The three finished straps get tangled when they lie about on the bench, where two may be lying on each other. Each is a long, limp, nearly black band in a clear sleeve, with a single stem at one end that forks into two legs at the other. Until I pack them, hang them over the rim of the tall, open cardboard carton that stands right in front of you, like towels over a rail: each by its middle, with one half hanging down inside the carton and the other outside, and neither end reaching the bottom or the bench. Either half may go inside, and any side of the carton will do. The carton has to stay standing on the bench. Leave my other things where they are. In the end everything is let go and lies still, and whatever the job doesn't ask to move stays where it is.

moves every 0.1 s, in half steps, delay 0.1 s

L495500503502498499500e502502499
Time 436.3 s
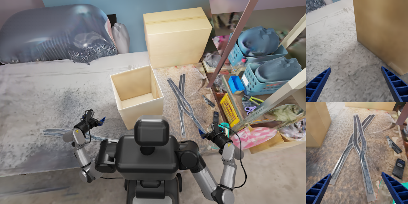C561 R594788353471559575593500536102e584743242 L386788380531557577592504460102e396773274

L481498515509490496500e509506499
L461498528517480493500e518510495
L443502533522472493500e524514496
L425510531523466492500e530516494
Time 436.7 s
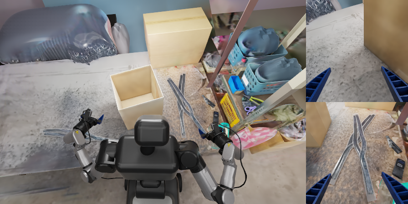C561 R594788353471559575593500536102e584743242 L382787383526550583595505468102e397774274

L411516521524460493500e534518494
L402522508523456494500e538518492
L401532496518456495500e536516493
L408536484515458497500e533514495
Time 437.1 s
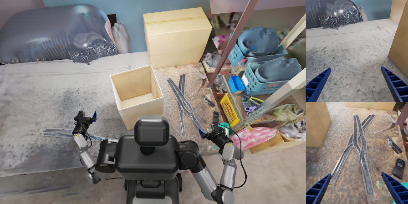C561 R594788353471559575593500536102e584743242 L360789388498531595600504501102e405778273

L422536477512464499500e530512494
L443532476507472500500e524508496
L467522483504482499500e515506497
L488510493500494500500e506502498
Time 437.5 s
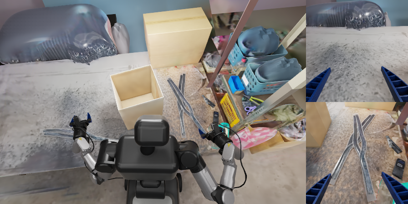C561 R594788353471559575593500536102e584743242 L346795384476523594597502524102e410780272

L499504498
hold
hold
hold
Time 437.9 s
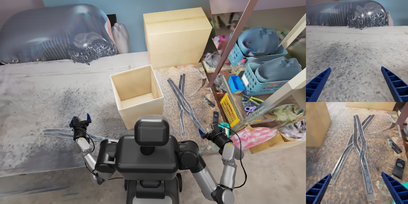C561 R594788353471559575593500536102e584743242 L345796383474523594596502527102e411781272

L498496501503500501500e500500500
L496486505506498501500e501502502
L489474509509494503500e501502504
L484458513516492506500e503504508
L483448514522490507500e504504509
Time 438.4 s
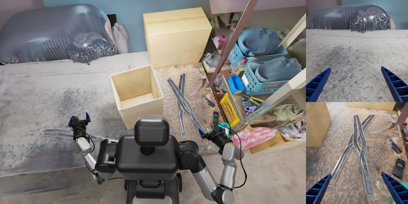C561 R594788353471559575593500536102e584743242 L343793384471520594596502529102e411781272

L477442513523486506500e503504512
L469440508525484505500e503504512
L463434503528480506500e503506515
L454438492527474504500e506506516
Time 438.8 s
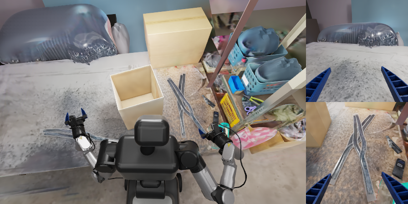C561 R594788353471559575593500536102e584743242 L336779386459499591591502541102e411782275

L451446484526470502500e507506517
L447454475525466498500e505506518
L443470466522464493500e505506518
L442486459516462492500e507506522
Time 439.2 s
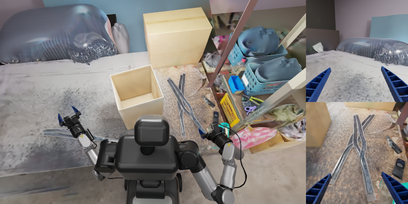C561 R594788353471559575593500536102e584743242 L326769382441484579581494559102e412782278

L443508454512460485500e512510528
L447530449509458477500e511508527
L456552448502460474500e507506522
L469570453496464469500e507504522
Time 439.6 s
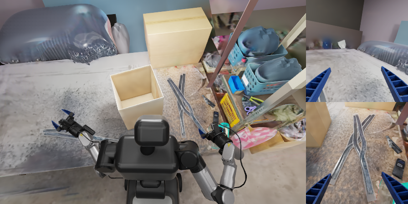C561 R594788353471559575593500536102e584743242 L313769371418485556558481580102e413784282

L481588457493466464500e507504522
L498596465491470461500e507504522
L514606471484476458500e507504522
L529610476481482457500e508504519
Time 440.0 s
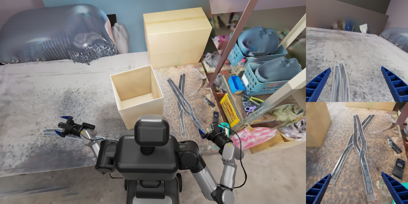C561 R594788353471559575593500536102e584743242 L309790360406514530526476594102e414785287

L543608481481488457500e509504518
L554606488480492456500e507502517
L564598491480496458500e507502517
L568584498481500460500e506502516
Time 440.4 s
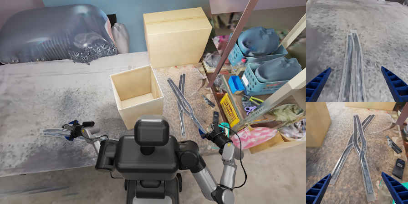C561 R594788353471559575593500536102e584743242 L316810355412544517511484598102e416785291

L571576498483502463500e506502516
L566562502485504469500e506502513
L560552501486506471500e505500511
L552538502489506476500e503500508
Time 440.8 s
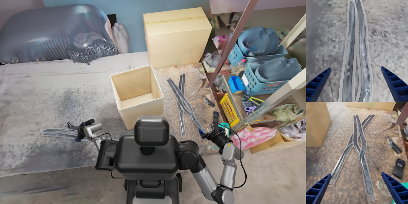C561 R594788353471559575593500536102e584743242 L330826354427567510509495599102e417785293

L539526501492504484500e503500505
L523514502496502491500e502500503
L509506503e501500502
L504502502
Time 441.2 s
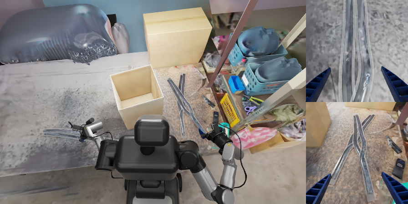C561 R594788353471559575593500536102e584743242 L338832354436576508512500599102e417785295

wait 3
L498510501
L494516502
L493518500
L491514501e470492484
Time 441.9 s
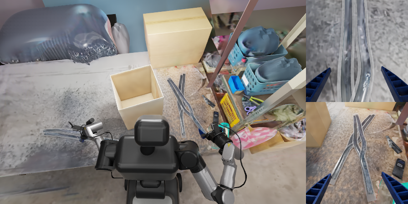C561 R594788353471559575593500536102e584743242 L338834354437577508512500599102e416785295

L493514500e466490482
L489512495
L494514499
L494510499
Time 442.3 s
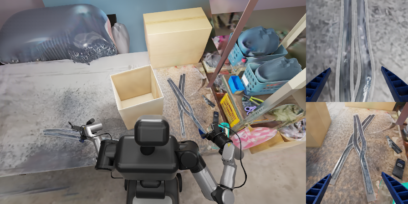C561 R594788353471559575593500536102e584743242 L336837354437577508512500599102e412784293

L496508501e482494491
L496508501e481492489
L498510497
L501512497
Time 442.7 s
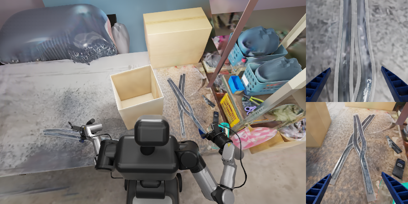C561 R594788353471559575593500536102e584743242 L335839355437577508512500599102e410783292

L499510498
L501510497
L502510499e488496493
L502510499e486494493
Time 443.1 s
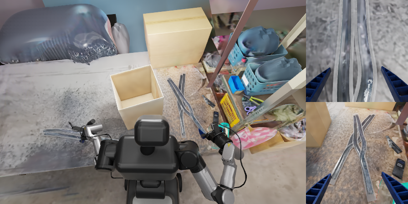C561 R594788353471559575593500536102e584743242 L335840355437577508512500599102e410783292

L498508497
L499510498
L499508498
L500504500
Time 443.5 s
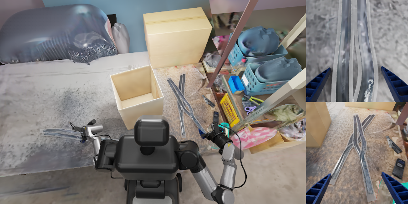C561 R594788353471559575593500536102e584743242 L335842354437577508512500599102e408782291

hold
hold
hold
L498500501501500502460
L500500500501500502460
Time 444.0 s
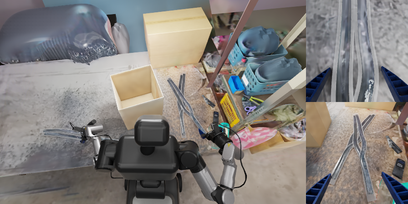C561 R594788353471559575593500536102e584743242 L335843354436577508512500599095e408782291

L502502499500500500460
L501502497500500500460
L499500498500500500460
L499500498500500500460
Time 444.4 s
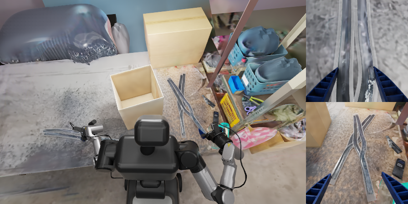C561 R594788353471559575593500536102e584743242 L335843355436576508512499599070e408782291

hold
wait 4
L497482509499502503490e500500507
L483430533499506510490e497498521
L467364555502508518490e496496541
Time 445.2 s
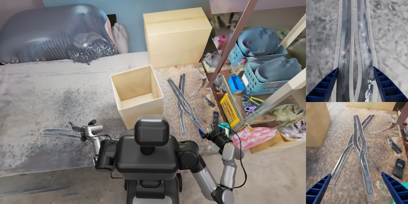C561 R594788353471559575593500536102e584743242 L335840355435576508513501599069e408782293

L461312560505506526490e493494555
L464288540506500527490e493490562
L477292515507496522490e494486564
L487318492508494516490e495486558
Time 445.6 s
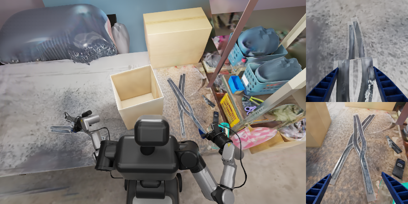C561 R594788353471559575593500536102e584743242 L328803363424564510516503599069e407781302

L497362481508492512490e498488544
L501418483507494507490e500492529
L500466493e501496512
L501492497
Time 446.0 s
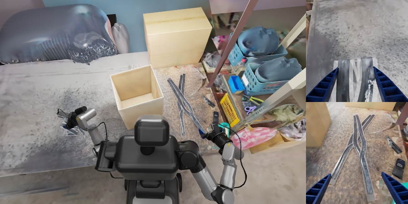C561 R594788353471559575593500536102e584743242 L327779361419558510513500599069e407779310

hold
hold
hold
L499486517501502502490e497494509
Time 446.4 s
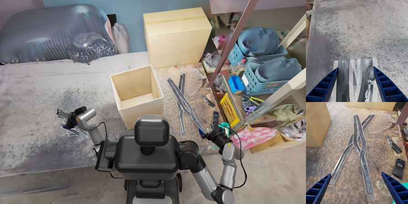C561 R594788353471559575593500536102e584743242 L327778360419558510512500599069e406778311

L496448563505512511490e485482532
L495394616510522522490e472464555
L500342656517528532490e463442578
L510292674520532542490e459420590
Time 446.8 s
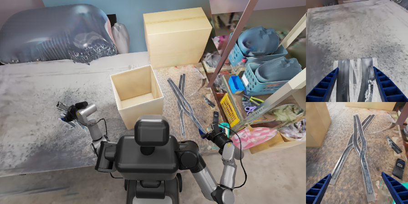C561 R594788353471559575593500536102e584743242 L327763377415548521523497597069e403773319

L523252665520530549490e457400591
L533226639521526553490e459384583
L535216604521520553490e463374570
L534226562520512549490e468374553
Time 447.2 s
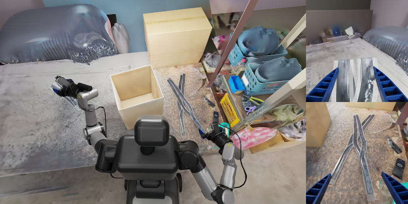C561 R594788353471559575593500536102e584743242 L331712408411512544544496590069e394753335

L529252526518506546490e474382534
L520294501515500538490e479400516
L512348489511496527490e486422507
L507408488507498517490e491454501
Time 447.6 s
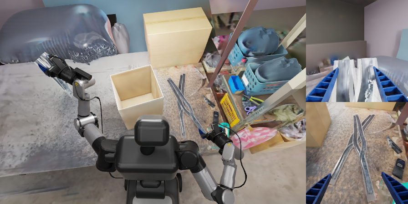C561 R594788353471559575593500536102e584743242 L336668414414482547548499588069e389732342

L503464493503500508490e497484499
L499496498
hold
hold
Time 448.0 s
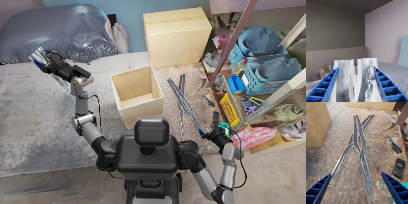C561 R594788353471559575593500536102e584743242 L337657412415474546547500588069e388726342

hold
L512498514499504498490e506494506
L543494551498516497490e514482514
L591490593497532492490e527464526
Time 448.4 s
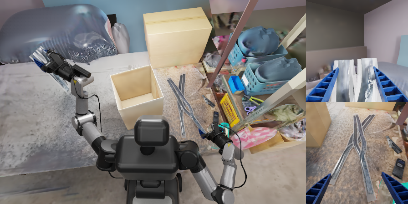C561 R594788353471559575593500536102e584743242 L337657413415475546548500588069e388726343

L637482620494544492490e538448532
L678470627493552493490e548432536
L705462616493554493490e554420531
L713456593491550494490e560410525
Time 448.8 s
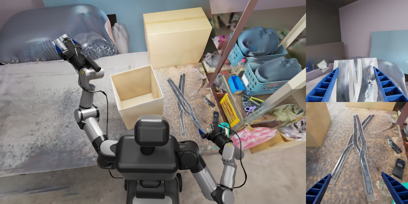C561 R594788353471559575593500536102e584743242 L370654440435484574575500566069e397714349

L708452564489546495490e562406514
L689448535491540497490e560408503
L659450515492530496490e553414493
L624458499493522497490e546426489
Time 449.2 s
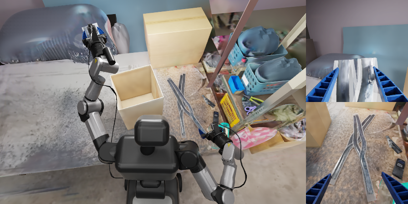C561 R594788353471559575593500536102e584743242 L411646453462493592592500538069e408697352

L587464490496514501490e533446488
L545476492499506498490e519468489
L517490496e507486496
hold
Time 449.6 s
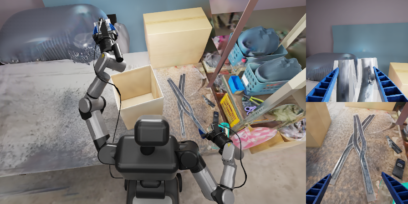C561 R594788353471559575593500536102e584743242 L426641452471496596596500529069e415687350

hold
hold
hold
hold
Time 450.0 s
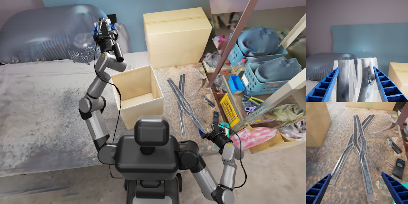C561 R594788353471559575593500536102e584743242 L427641452471496596596500529069e415686350

hold
hold
hold
hold
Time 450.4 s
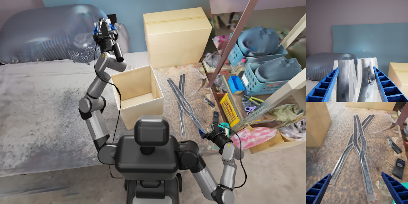C561 R594788353471559575593500536102e584743242 L427641452471496595596500529069e415686350

hold
hold
hold
L504510502e498502501
L513538508497500499490e495510503
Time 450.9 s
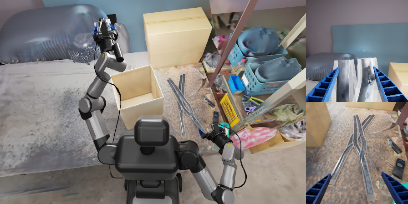C561 R594788353471559575593500536102e584743242 L427641452470496595596499530069e415687350

L527580516493500500490e491522508
L538622521489498498490e489532512
L543660522484498498490e487540513
L542692516482498498490e482546512
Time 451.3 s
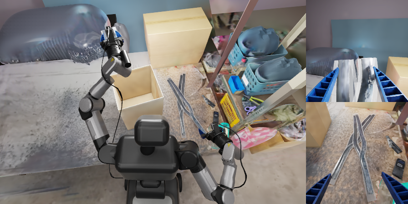C561 R594788353471559575593500536102e584743242 L433659454470502595595498530069e413691351

L534718504479498497490e478552510
L526730488477498498490e477552508
L513730472476498497490e476550504
L503712457476498497490e478546503
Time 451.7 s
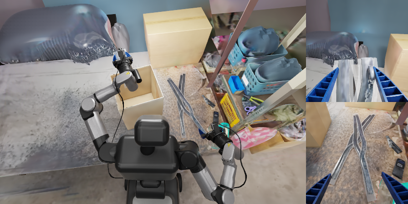C561 R594788353471559575593500536102e584743242 L440703454468517593595498532069e409701353

L494680451479496497490e481540501
L493638457482496498490e488530501
L494582473488498501490e493518500
L498530489e497506499
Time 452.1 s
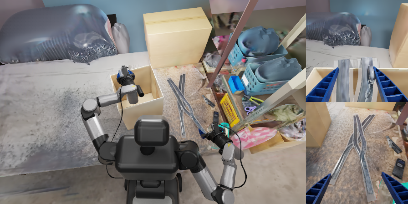C561 R594788353471559575593500536102e584743242 L439737445467530589594500535069e406708354

L501506497
hold
hold
hold
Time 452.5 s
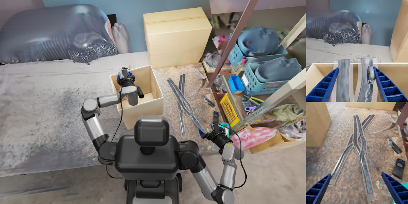C561 R594788353471559575593500536102e584743242 L438739444466531589594500535069e405708354

hold
hold
hold
hold
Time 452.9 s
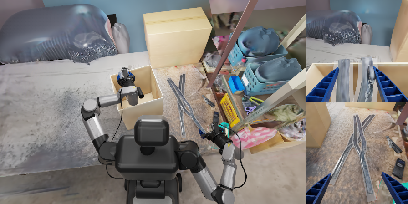C561 R594788353471559575593500536102e584743242 L438739444466531589594500535069e405708354

hold
hold
hold
hold
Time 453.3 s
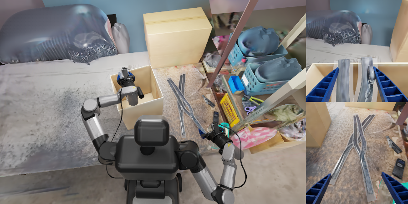C561 R594788353471559575593500536102e584743242 L439739444466531589594500535069e405708354

hold
hold
hold
hold
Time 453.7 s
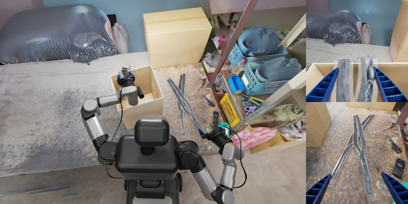C561 R594788353471559575593500536102e584743242 L439739444466531589594500535069e405708354

hold
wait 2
L500500500500500500533
L500500500500500500533
L500500500500500500526
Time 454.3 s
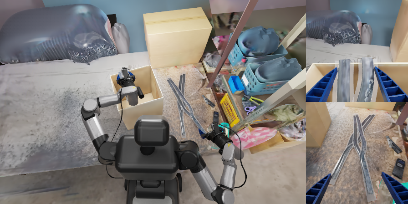C561 R594788353471559575593500536102e584743242 L439739444466531589594500535085e405708354

L500500500500500500507
hold
hold
hold
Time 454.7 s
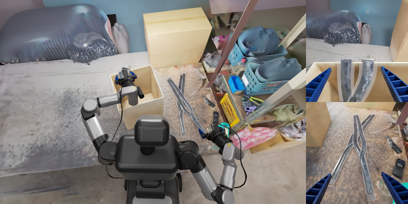C561 R594788353471559575593500536102e584743242 L439739444466531589594500535101e405708354

hold
hold
hold
hold
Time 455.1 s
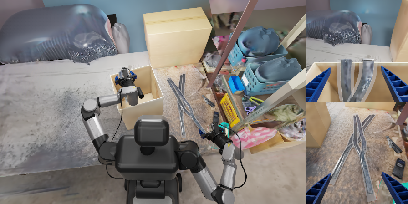C561 R594788353471559575593500536102e584743242 L439739444466531589594500535101e405708353

L479480504503496501500e492494496
L422424516510486508500e477474484
L344346522519470514500e459450467
L279280503524456515500e444434448
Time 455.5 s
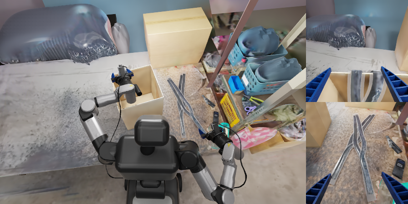C561 R594788353471559575593500536102e584743242 L427728446459525588591503542101e402705351

L355354491517470508500e465458466
L331342459518464505500e462456453
L248288406517448508500e443442425
L307338419517460501500e456460441
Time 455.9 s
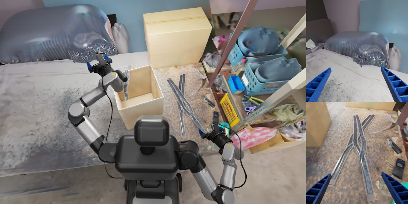C561 R594788353471559575593500536102e584743242 L387691441434510575575504566101e393695342

L322366388514464496500e461470437
L265354323510452493500e449468412
L321394357514462488500e462478432
L360438365508472487500e470490441
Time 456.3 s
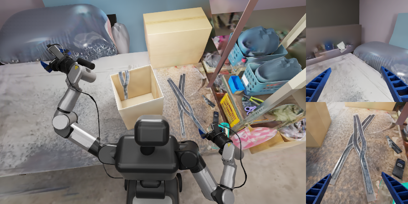C561 R594788353471559575593500536102e584743242 L344661413414506551551495586101e383687325

L337446327506468484500e466494427
L331460307512464478500e465498425
L413488390506482487500e481502457
L468498459502494496500e492502481
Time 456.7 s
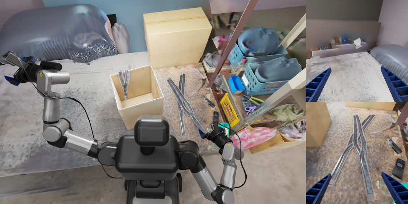C561 R594788353471559575593500536102e584743242 L315652382407514533531487594101e377686314

L494500492
hold
hold
hold
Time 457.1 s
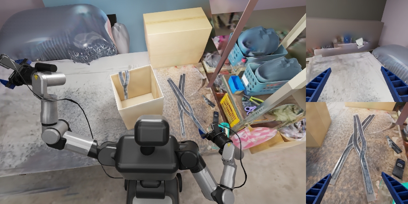C561 R594788353471559575593500536102e584744242 L313652379406514531529486595101e376686312

R501504504e502504503
R506514516499502503500e504516514
R508530531500504507500e509530528
R506544549501504509500e513544542
R503558565499504510500e515554559
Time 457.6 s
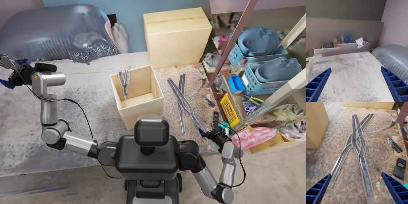C561 R596792357471559576594503534102e585748246 L313652379406515531529486595101e376686312

R495568580498504511500e517560575
R484574592496502512500e515560588
R470578604495498511500e514556601
R459580611493496507500e512550612
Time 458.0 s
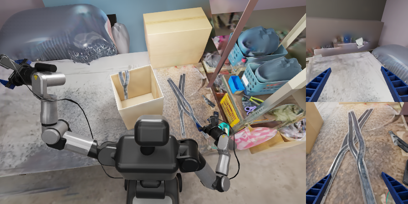C561 R595808373469559575594510531102e588759262 L313652379406515531530486595101e376686312

R448576614489494502500e506542618
R444566614489490498500e503532623
R443554613491488494500e498520624
R448546606491488489500e495508619
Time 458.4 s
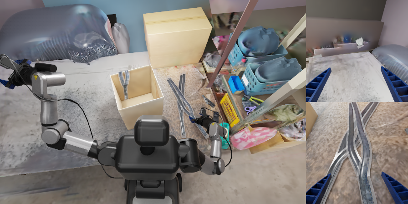C561 R587822392466564569593513534102e589767283 L313652379406515531530486595101e376686312

R455534595491490487500e490498612
R464520586492490484500e489490599
R472512574494490484500e488486587
R480504561497492485500e490484569
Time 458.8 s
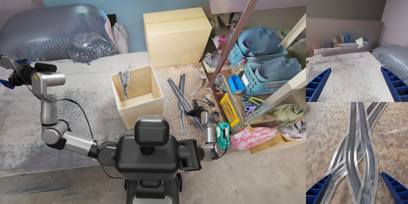C561 R577831413468573561591506540102e587767306 L313652379406515531530486595101e376686312

R491502544497496488500e492486549
R496500527497498492500e494490530
R499500510e498496511
hold
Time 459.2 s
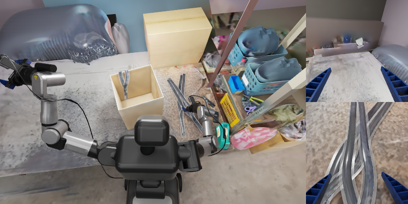C561 R575831421472576559590500543102e586765316 L313652379406515531530486595101e376686312

hold
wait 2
R499508506
R497518509
R493520512
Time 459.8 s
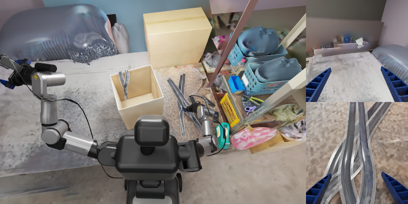C561 R576832422473576559590500543102e585764317 L313652379406515531530486595101e376686312

R494518509
R495514511
R494514509
R492512510
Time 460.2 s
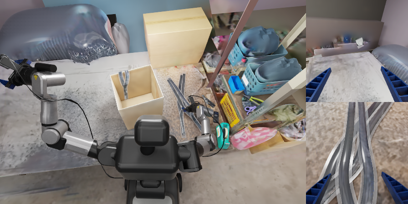C561 R576836423473576558590500543102e583765320 L313652379406515531530486595101e376686312

R493512507
R493510507
R494510506
R494506506
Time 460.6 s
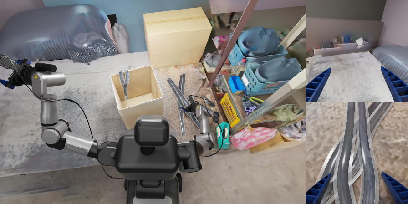C561 R575838425473576558590500543102e582765322 L313652379406515531530486595101e376686312

R497506502
R497506502
R496508501
R494506502
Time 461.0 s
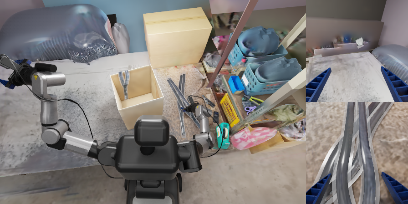C561 R575840425473576558590500543102e581764323 L313652379406515531530486595101e376686312

R496506501
R497508502
R497508502
R496506501
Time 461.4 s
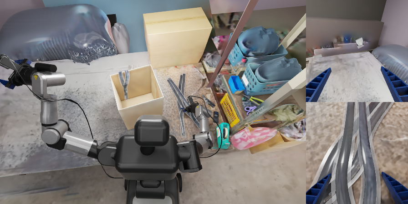C561 R575841425473576558590500543102e580765323 L313652379406515531530486595101e376686312

R496506501
R497508502
R497508502
R497506502
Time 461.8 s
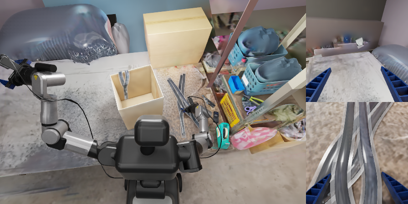C561 R575843425473576558590500543102e580765324 L313652379406515531530486595101e376686312

R497502502
hold
hold
hold
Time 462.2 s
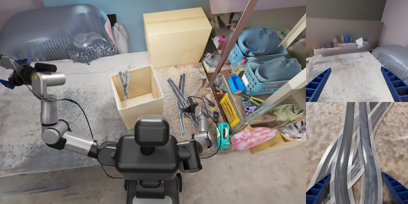C561 R575843425472576558590500543102e579765324 L313652379406515531530486595101e376686312

hold
R497500499501500502460
R497500499501500502460
R502502499500500500460
R500502500500500500460
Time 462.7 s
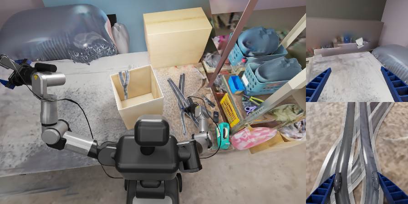C561 R574843425472576559590500543082e579765324 L313652379406515531530486595101e376686312

R500500500500500500460
R500500500500500500460
hold
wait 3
R503474512503498501490e508490504
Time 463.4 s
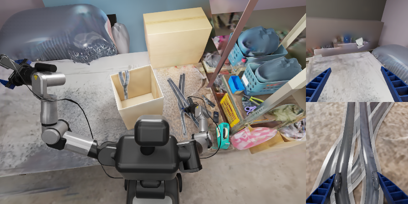C561 R574843425472576559590500543082e580764325 L313652379406515531530486595101e376686312

R509402539508492504490e529464519
R514308568513482508490e553426537
R512242572517474508490e563398544
R505232547519470504490e561388534
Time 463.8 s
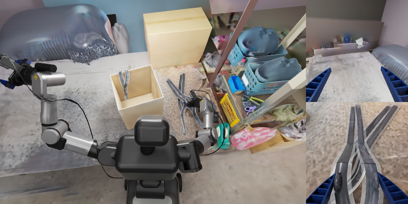C561 R575825431464572559587504548082e585758328 L313652379406515531530486595101e376686312

R497270517516472502490e549400520
R497354499509482499490e530434509
R500440500506492498490e511472502
R499490498
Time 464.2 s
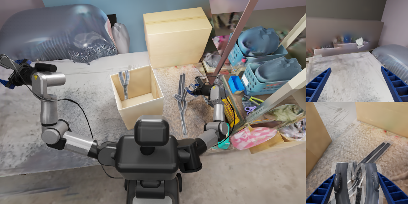C561 R575779436451565559577500564082e595739332 L313652379406515531530486595101e376686312

hold
hold
hold
R491482508502500503490e497494507
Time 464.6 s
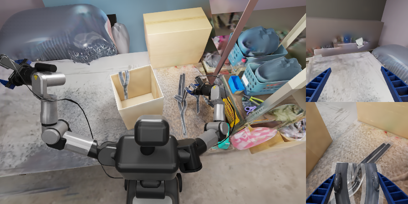C561 R575779436451565558576500565082e595738333 L313652379406515531530486595101e376686312

R464436529511498512490e491484518
R428372555520494523490e482472534
R397310566531488532490e472458548
R377258560538484542490e466446554
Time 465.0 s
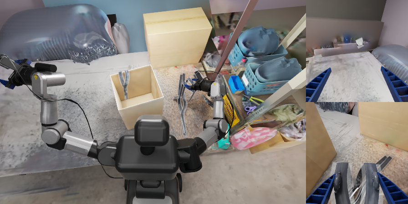C561 R564761443442552562574503567082e592734337 L313652379406515531530486595101e376686312

R369218541541480547490e460434555
R369192513542476549490e455424552
R376184479542474549490e453418545
R392198449538472547490e454418535
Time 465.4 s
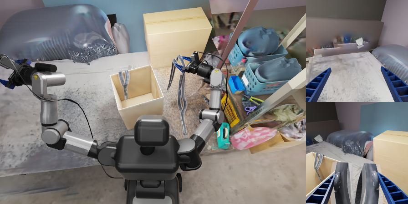C561 R538703449421510561561506579082e584721347 L313652379406515531530486595101e376686312

R410228426535470542490e457420526
R431272418529474533490e462430515
R452334428521480524490e471446510
R473400453513486516490e482466505
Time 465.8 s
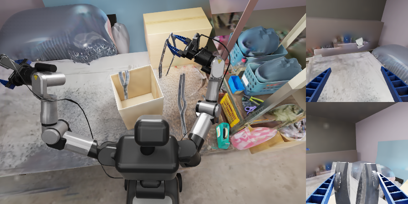C561 R521651434413475543544501590082e577707352 L313652379406515531530486595101e376686312

R489462483504494507490e491484501
R496494498
hold
hold
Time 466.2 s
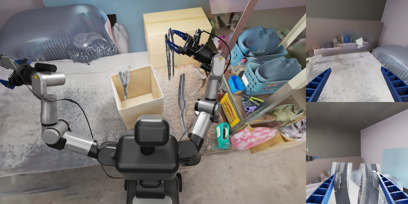C561 R519643430413469538540500592082e575703352 L313652379406515531530486595101e376686312

hold
R473496496500496500490e487494506
R403484480497482499490e453480517
R310470449497464495490e405458527
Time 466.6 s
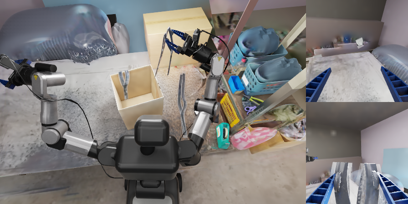C561 R514642430412469536537501593082e571702353 L313652379406515531530486595101e376686312

R237462408495452489490e366438522
R198468360497448481490e345426505
R317482401503468486490e404454497
R327496387505472482490e404454482
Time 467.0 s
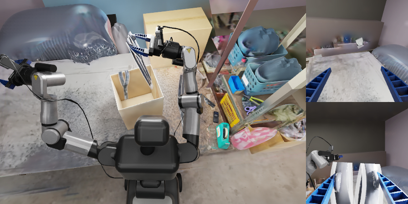C561 R465636411403478507507502600082e547691356 L313652379406515531530486595101e376686312

R292514357499468474490e381448466
R282522321507464471490e376448455
R374518387507482481490e430472467
R453512459502494492490e475490488
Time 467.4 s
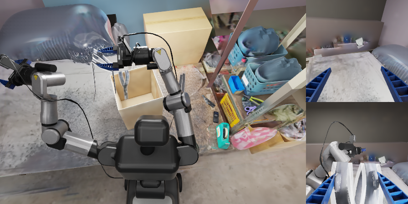C561 R431639386401492488488500599082e528683350 L313652379406515531530486595101e376686312

R491502494
hold
hold
hold
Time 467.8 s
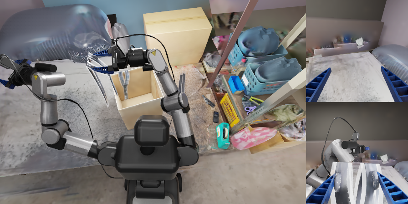C561 R425640381401496486486500599082e524681348 L313652379406515531530486595101e376686312

hold
hold
hold
hold
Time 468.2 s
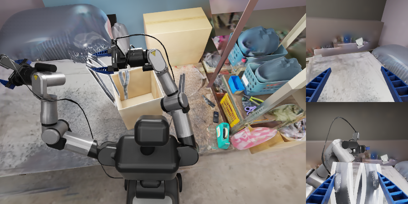C561 R425640381401496486486500599082e524681348 L313652379406515531530486595101e376686312

hold
hold
hold
hold
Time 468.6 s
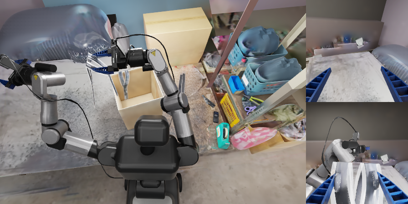C561 R425640381401496486486500599082e524681348 L313652379406515531530486595101e376686312

hold
hold
hold
hold
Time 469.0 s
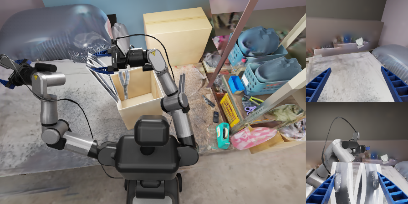C561 R425640381401496486486500599082e524681348 L313652379406515531530486595101e376686312

hold
hold
hold
hold
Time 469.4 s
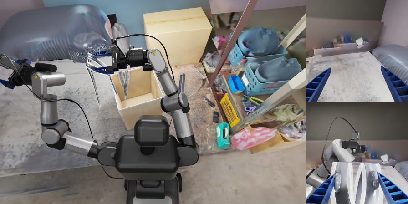C561 R425640381401496486486500599082e524681348 L313652379406515531530486595101e376686312

hold
hold
hold
hold
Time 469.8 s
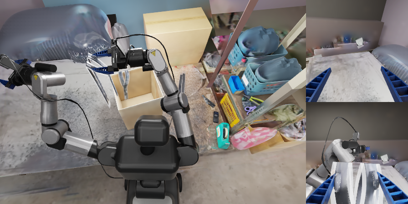C561 R425640381401496486486500599082e524681348 L313652379406515531530486595101e376686312

hold
hold
hold
hold
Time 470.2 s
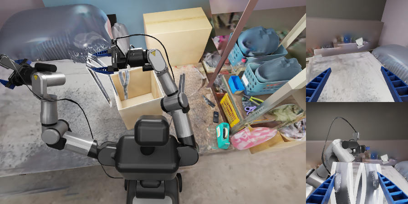C561 R425640381401496486486500599082e524681348 L313652379406515531530486595101e376686312

hold
hold
hold
hold
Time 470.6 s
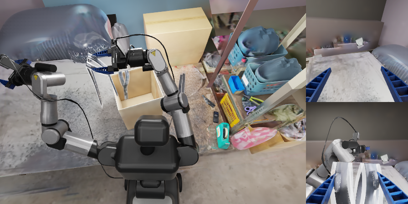C561 R425640381401496486486500599082e524681348 L313652379406515531530486595101e376686312

hold
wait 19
R499520510502500499490e506512508
R498576537504502492490e509532521
R498650573508504483490e515558533
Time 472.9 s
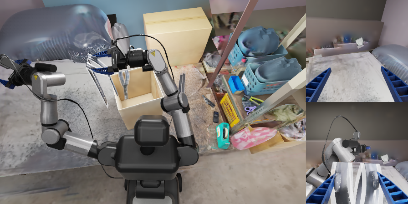C561 R424644382401497485485498599082e525683350 L313652379406515531530486595101e376686312

R503716592508504476490e518578538
R510768584504500471490e524596539
R523796564502494470490e528606534
R535794539499492469490e528604524
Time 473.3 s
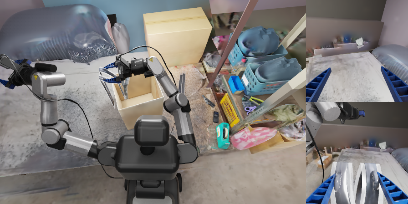C561 R425688397402514485484494598082e529699357 L313652379406515531530486595101e376686312

R540768509496490472490e527594516
R538710489492490481490e523576506
R527630487495492489490e516548502
R514554496498498494490e506518501
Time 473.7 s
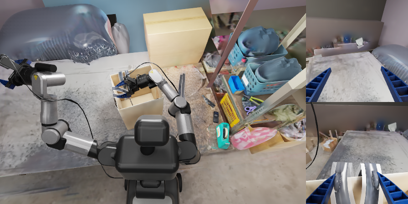C561 R432736398407529477476499597082e533716360 L313652379406515531530486595101e376686312

R502510499
hold
R502504503
R502504503
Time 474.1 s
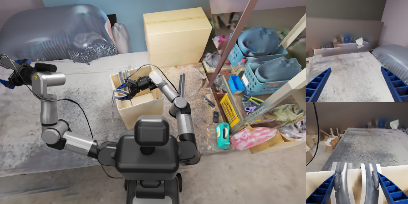C561 R433740397408530476475500597082e534718360 L313652379406515531530486595101e376686312

R502502503
R503502501
hold
hold
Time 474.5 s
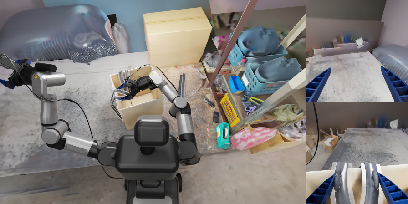C561 R433740398408530477475500597082e534718360 L313652379406515531530486595101e376686312

hold
hold
hold
hold
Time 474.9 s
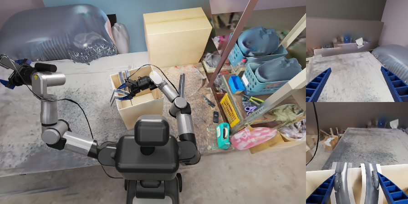C561 R433740398408530477475500597082e534718360 L313652379406515531530486595101e376686312

hold
hold
hold
hold
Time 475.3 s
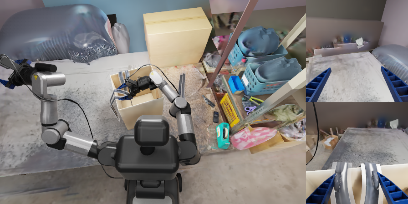C561 R433740398408530477475500597082e534718360 L313652379406515531530486595101e376686312

hold
hold
hold
hold
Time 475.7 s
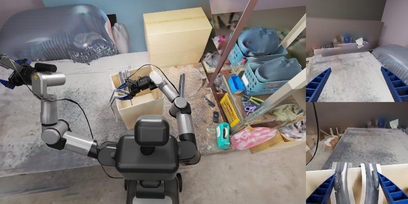C561 R433740398408530477475500597082e534718360 L313652379406515531530486595101e376686312

hold
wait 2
R500500500500500500521
R500500500500500500521
R500500500498500501517
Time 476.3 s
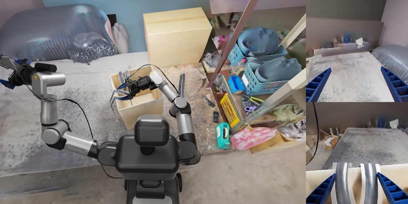C561 R433740398408530477476500597092e534718360 L313652379406515531530486595101e376686312

hold
hold
R496498498
R498498497
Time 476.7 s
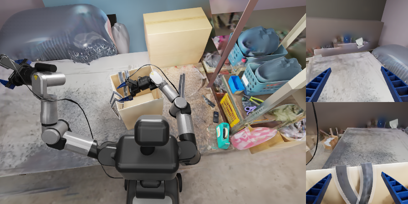C561 R433740398407530477476500597101e534718360 L313652379406515531530486595101e376686312

hold
hold
hold
hold
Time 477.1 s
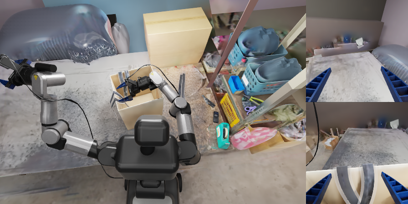C561 R433740397408530476475500597101e534718360 L313652379406515531530486595101e376686312

R503496512501502502500e500498500
R512484536504512502500e513492501
R520470563506522506500e534488504
R540456589508530509500e548482504
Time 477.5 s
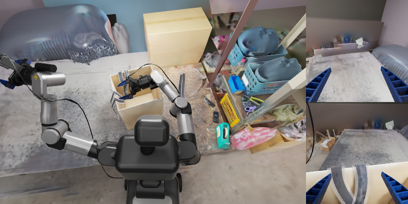C561 R434737403405528483482498598101e537717360 L313652379406515531530486595101e376686312

R559450614509540511500e560478503
R580440627508546512500e571474498
R602442632506550513500e576472495
R620442634506554513500e580470490
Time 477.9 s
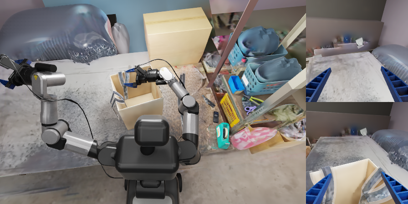C561 R448725428403518515514493599101e549713360 L313652379406515531530486595101e376686312

R640452628504554509500e578470484
R651456616501554509500e575472479
R657466602499552510500e572474474
R650476581498548508500e563476475
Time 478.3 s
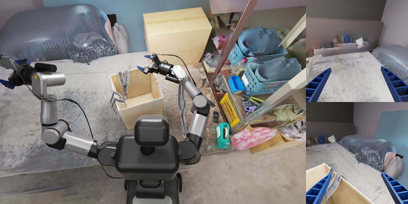C561 R478713455416508553553495585101e565707357 L313652379406515531530486595101e376686312

R635488562498540504500e553480475
R600490539498528504500e537486480
R559498521499518503500e523492487
R519502504e510496493
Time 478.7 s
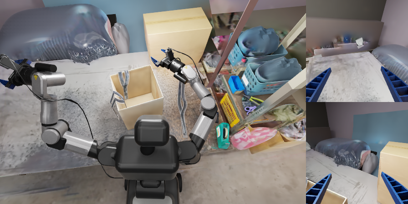C561 R502710467432506573573499569101e575704353 L313652379406515531530486595101e376686312

R499504498
R496502498
hold
hold
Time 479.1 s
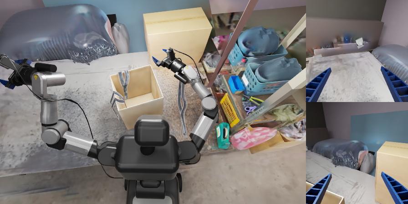C561 R505710468434505575575500566101e576703352 L313652379406515531530486595101e376686312

hold
R507516503497502499500e500502500
R525558512490510499500e504514499
R552618523480522499500e512530499
R577682521470530498500e517546496
R598730507463538498500e522558493
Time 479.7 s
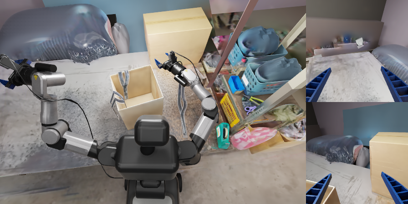C561 R512726471443513581582506557101e577708351 L313652379406515531530486595101e376686312

R618768482457544493500e526564488
R629790445452544486500e527568482
R637792406448544484500e528570477
R635776374448544484500e527566472
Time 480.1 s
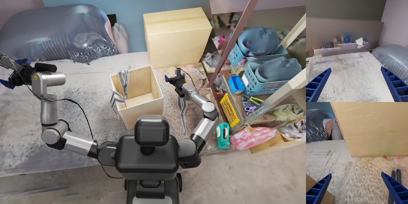C561 R538780466473542587596513524101e582720349 L313652379406515531530486595101e376686312

R623742356452538482500e523558473
R603696355456530481500e518548473
R578642376466520484500e514534478
R542582419480512492500e508520487
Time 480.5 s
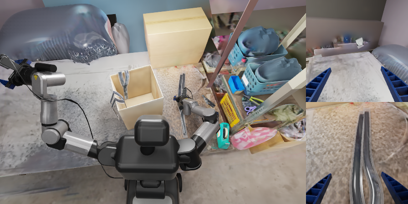C561 R563825438501570572600503495101e586731344 L313652379406515531530486595101e376686312

R517532467492504496500e504508495
R501506494
hold
hold
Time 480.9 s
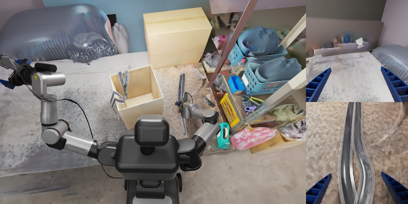C561 R567833431506574567600499492101e587733343 L313652379406515531530486595101e376686312

hold
R498508504
R500518507
R500520507
R502518506
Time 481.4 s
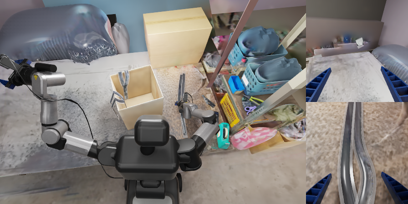C561 R566834432506574567600500492101e586734343 L313652379406515531530486595101e376686312

R500516507
R501516504
R501514504
R499514503
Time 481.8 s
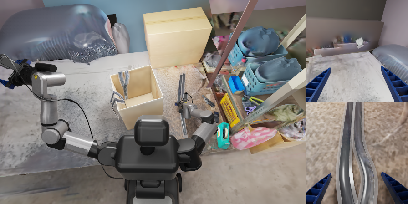C561 R567838434506574567600500492101e584737344 L313652379406515531530486595101e376686312

R499512503
R500510500
R502510499
R500510500
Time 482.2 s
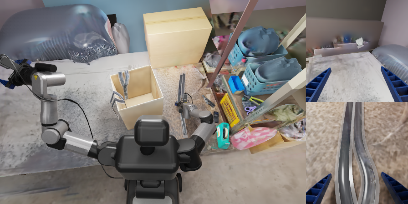C561 R567839434506574567600500491101e583738344 L313652379406515531530486595101e376686312

R500510500
R499510498
R501510497
R499508498
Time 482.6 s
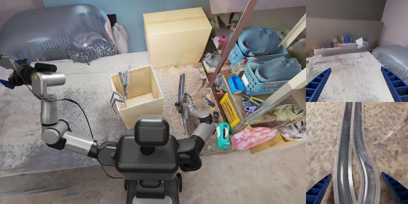C561 R567841434506574567600499492101e582740344 L313652379406515531530486595101e376686312

R498506501
R498508501
R498508501
R499508498
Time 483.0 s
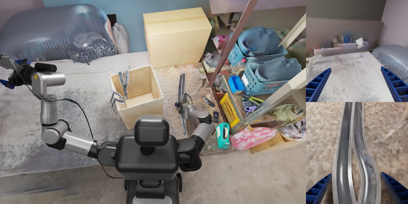C561 R567843434506574567600499492101e581741344 L313652379406515531530486595101e376686312

R497508499
R498508501
R498504501
hold
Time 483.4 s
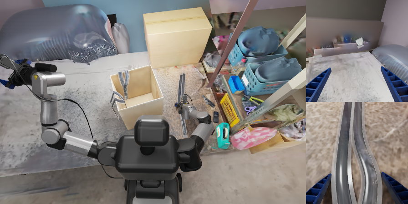C561 R567844434506574567600499492101e580742344 L313652379406515531530486595101e376686312

hold
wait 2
R497500499501500502460
R497500499501500502460
R499502498500500500460
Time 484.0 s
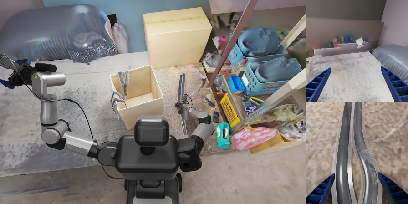C561 R567844434506573568600500492083e580742344 L313652379406515531530486595101e376686312

R502500499500500500460
R502500499500500500460
R500500500500500500460
hold
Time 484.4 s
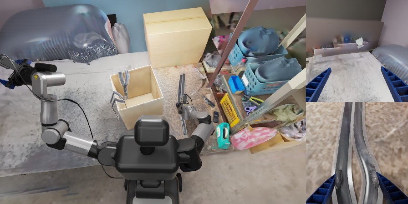C561 R567844434506574568600500492079e580742344 L313652379406515531530486595101e376686312

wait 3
R504488502e508494497
R513456513508498504490e532482486
R524404529518496509490e558464471
R535354542527492511490e577446456
R535308549536488507490e582434446
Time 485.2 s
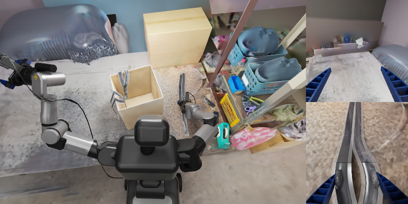C561 R570831438501568574600504495079e588737339 L313652379406515531530486595101e376686312

R534280544540486500490e574428439
R523280531540484495490e563428439
R511312517533484492490e545440448
R503382505522490493490e526462466
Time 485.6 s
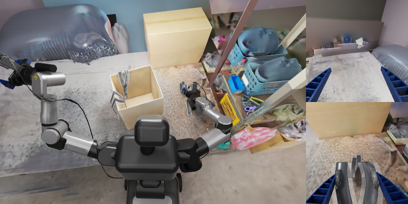C561 R576788446492546589600502507079e602724328 L313652379406515531530486595101e376686312

R500452500508496497490e510484486
R499492498
hold
R501496502
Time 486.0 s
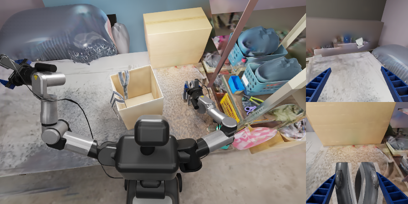C561 R576778446490541591599500511079e605720325 L313652379406515531530486595101e376686312

R501496502
R501496502
hold
R494484513504500499490e498504504
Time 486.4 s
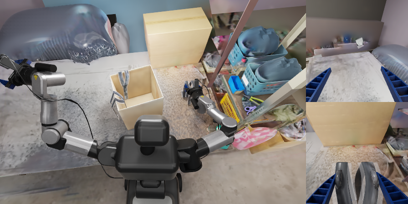C561 R576778446490540591599500511079e604720325 L313652379406515531530486595101e376686312

R477444544514498500490e489508519
R453386584526496499490e473510542
R429324614539496498490e456510563
R409270623547498502490e439504579
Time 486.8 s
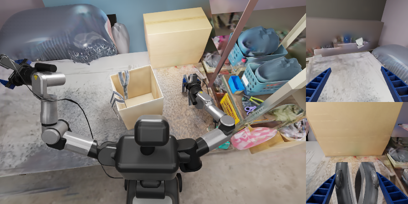C561 R570762458489528595599496512079e600721331 L313652379406515531530486595101e376686312

R392236615548500504490e420494589
R383210595549500508490e401480592
R374206567545500513490e383466587
R367220538535498517490e369450577
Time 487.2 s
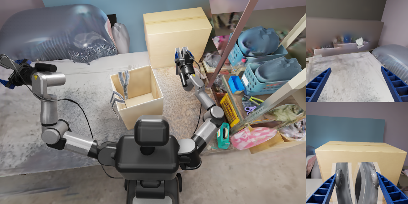C561 R549708480489495599599494510079e583719347 L313652379406515531530486595101e376686312

R352248509527494518490e358436561
R342284487518492517490e352428541
R327328471509488513490e352424519
R315370457501482509490e360426499
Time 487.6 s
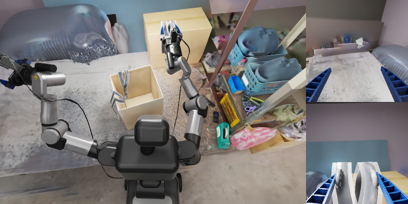C561 R519661481487477597599501513079e555707358 L313652379406515531530486595101e376686312

R312408445497480502490e374432483
R323440440493480497490e390444472
R344466443493480493490e410454469
R381484452494484494490e436468473
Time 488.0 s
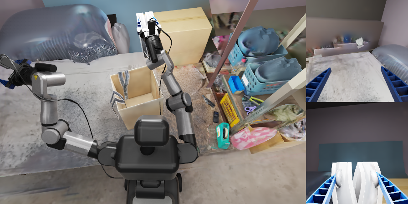C561 R483644471475480595597501526079e531694356 L313652379406515531530486595101e376686312

R430496470496492498490e462482482
R471500488e483492492
R493502497
hold
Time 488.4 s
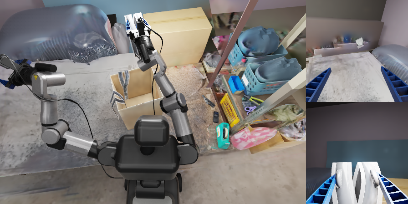C561 R470642466469482593595500531079e524691353 L313652379406515531530486595101e376686312

hold
hold
hold
hold
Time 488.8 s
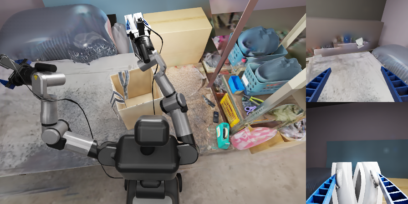C561 R470642466469482593595500531079e524691353 L313652379406515531530486595101e376686312

hold
hold
hold
hold
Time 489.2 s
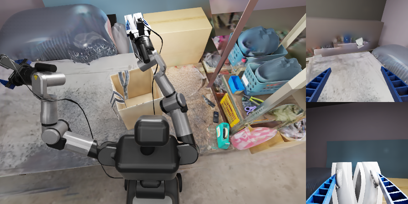C561 R470642465469482593595500531079e524691353 L313652379406515531530486595101e376686312

hold
hold
hold
hold
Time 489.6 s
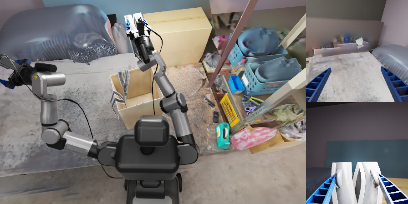C561 R470642465469482593595500531079e524691353 L313652379406515531530486595101e376686312

hold
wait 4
R498506501e500500500
R499524503496502501490e506510506
R501552504492504498490e516522513
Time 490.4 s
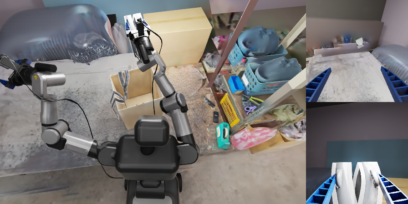C561 R470644465469483594595501531079e524692354 L313652379406515531530486595101e376686312

R494584506488504496490e525536519
R486622504484504494490e532546522
R483662499478506493490e537556523
R483702492475506488490e540562521
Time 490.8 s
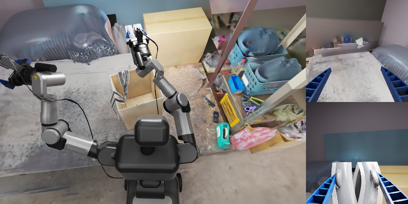C561 R467664466472494596596503528079e529699357 L313652379406515531530486595101e376686312

R488730482472506487490e544566516
R500746471470506487490e544564512
R509740460468506485490e540560507
R519714453472506487490e535550503
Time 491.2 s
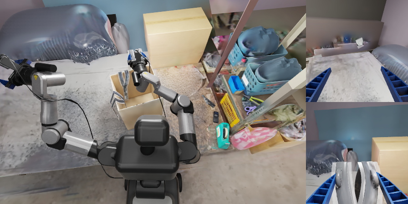C561 R466710461477516596597502523079e537712360 L313652379406515531530486595101e376686312

R522668457477504491490e529538500
R517602472486502493490e519522499
R511538491495502496490e507508500
R504506499
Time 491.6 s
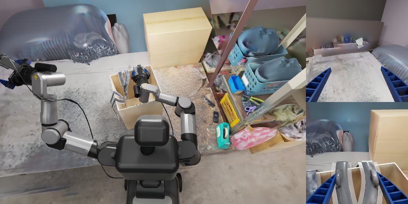C561 R469739454481530593598500520079e542719360 L313652379406515531530486595101e376686312

R503502501
hold
hold
hold
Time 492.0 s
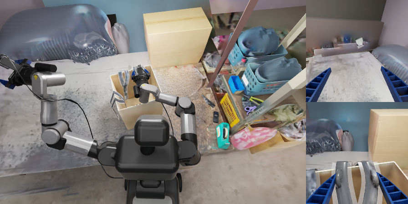C561 R469740453481530593598500520079e542719360 L313652379406515531530486595101e376686312

hold
hold
hold
hold
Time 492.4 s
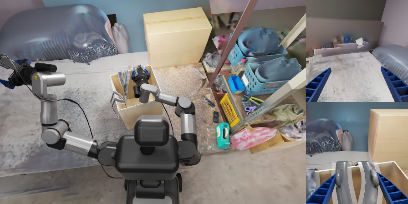C561 R469740453481530593598500520079e542719360 L313652379406515531530486595101e376686312

hold
hold
hold
hold
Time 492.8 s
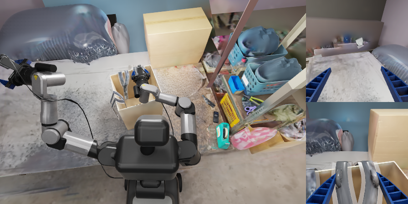C561 R469740453481530593598500520079e542719360 L313652379406515531530486595101e376686312

hold
hold
hold
hold
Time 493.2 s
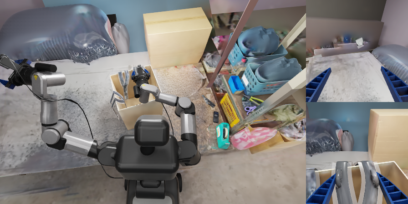C561 R469740453481530593598500520079e542719360 L313652379406515531530486595101e376686312

hold
hold
hold
hold
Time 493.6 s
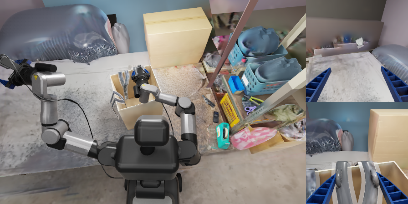C561 R469740453481530593598500520079e542719360 L313652379406515531530486595101e376686312

hold
hold
hold
hold
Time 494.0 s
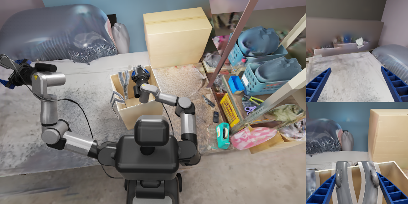C561 R469740453481530594598500520079e542719360 L313652379406515531530486595101e376686312

hold
hold
hold
hold
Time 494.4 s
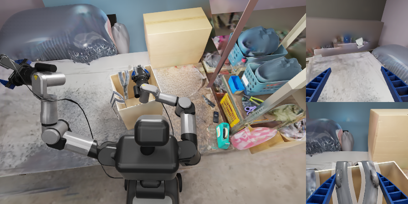C561 R469740453481530594598500520079e542719360 L313652379406515531530486595101e376686312

R501500502500500500524
R500500500500500500524
R500498500500500500520
hold
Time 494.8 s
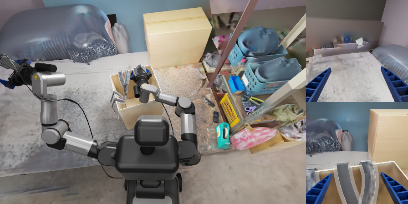C561 R469740453482530594598500519099e542719360 L313652379406515531530486595101e376686312

hold
hold
hold
hold
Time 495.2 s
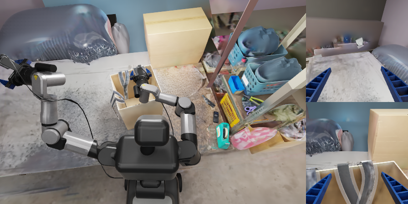C561 R469740453482530594598500519101e542719360 L313652379406515531530486595101e376686312

hold
hold
hold
R593398553512524507500e517464501
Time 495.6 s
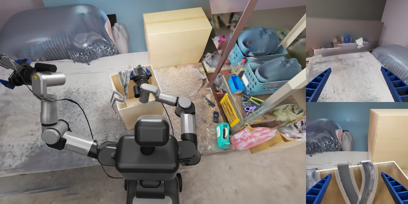C561 R469740453482530594598500519101e543717360 L313652379406515531530486595101e376686312

R771210608529570522500e545394496
R725256581525558519500e537410495
R679300530520542520500e527430489
R591410507507522510500e513466494
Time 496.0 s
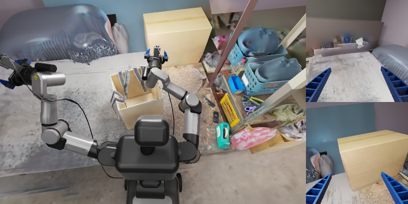C561 R506700467511517598599510487101e549705360 L313652379406515531530486595101e376686312

R550450503504510507500
R494504499
hold
hold
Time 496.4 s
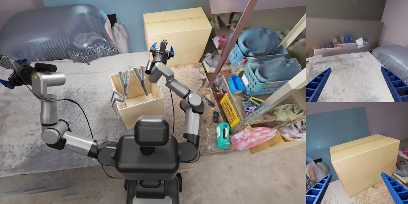C561 R515691468517515597597514480101e550701359 L313652379406515531530486595101e376686312

hold
hold
hold
hold
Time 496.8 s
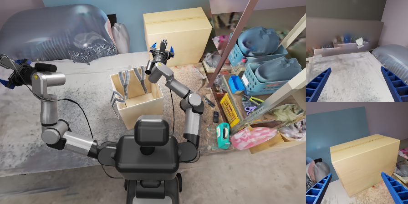C561 R515692468517515597597514481101e550701359 L313652379406515531530486595101e376686312

hold
hold
hold
hold
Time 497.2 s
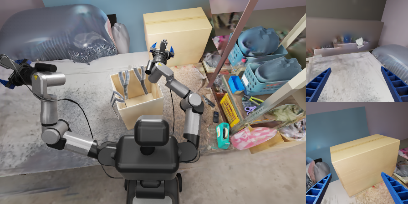C561 R515692468517515597597514481101e550701359 L313652379406515531530486595101e376686312

hold
hold
hold
hold
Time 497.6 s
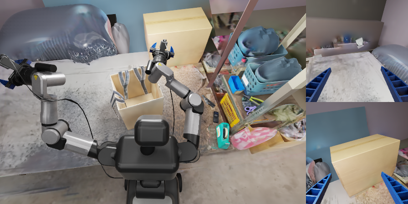C561 R515692468517515597597514481101e550701359 L313652379406515531530486595101e376686312

done
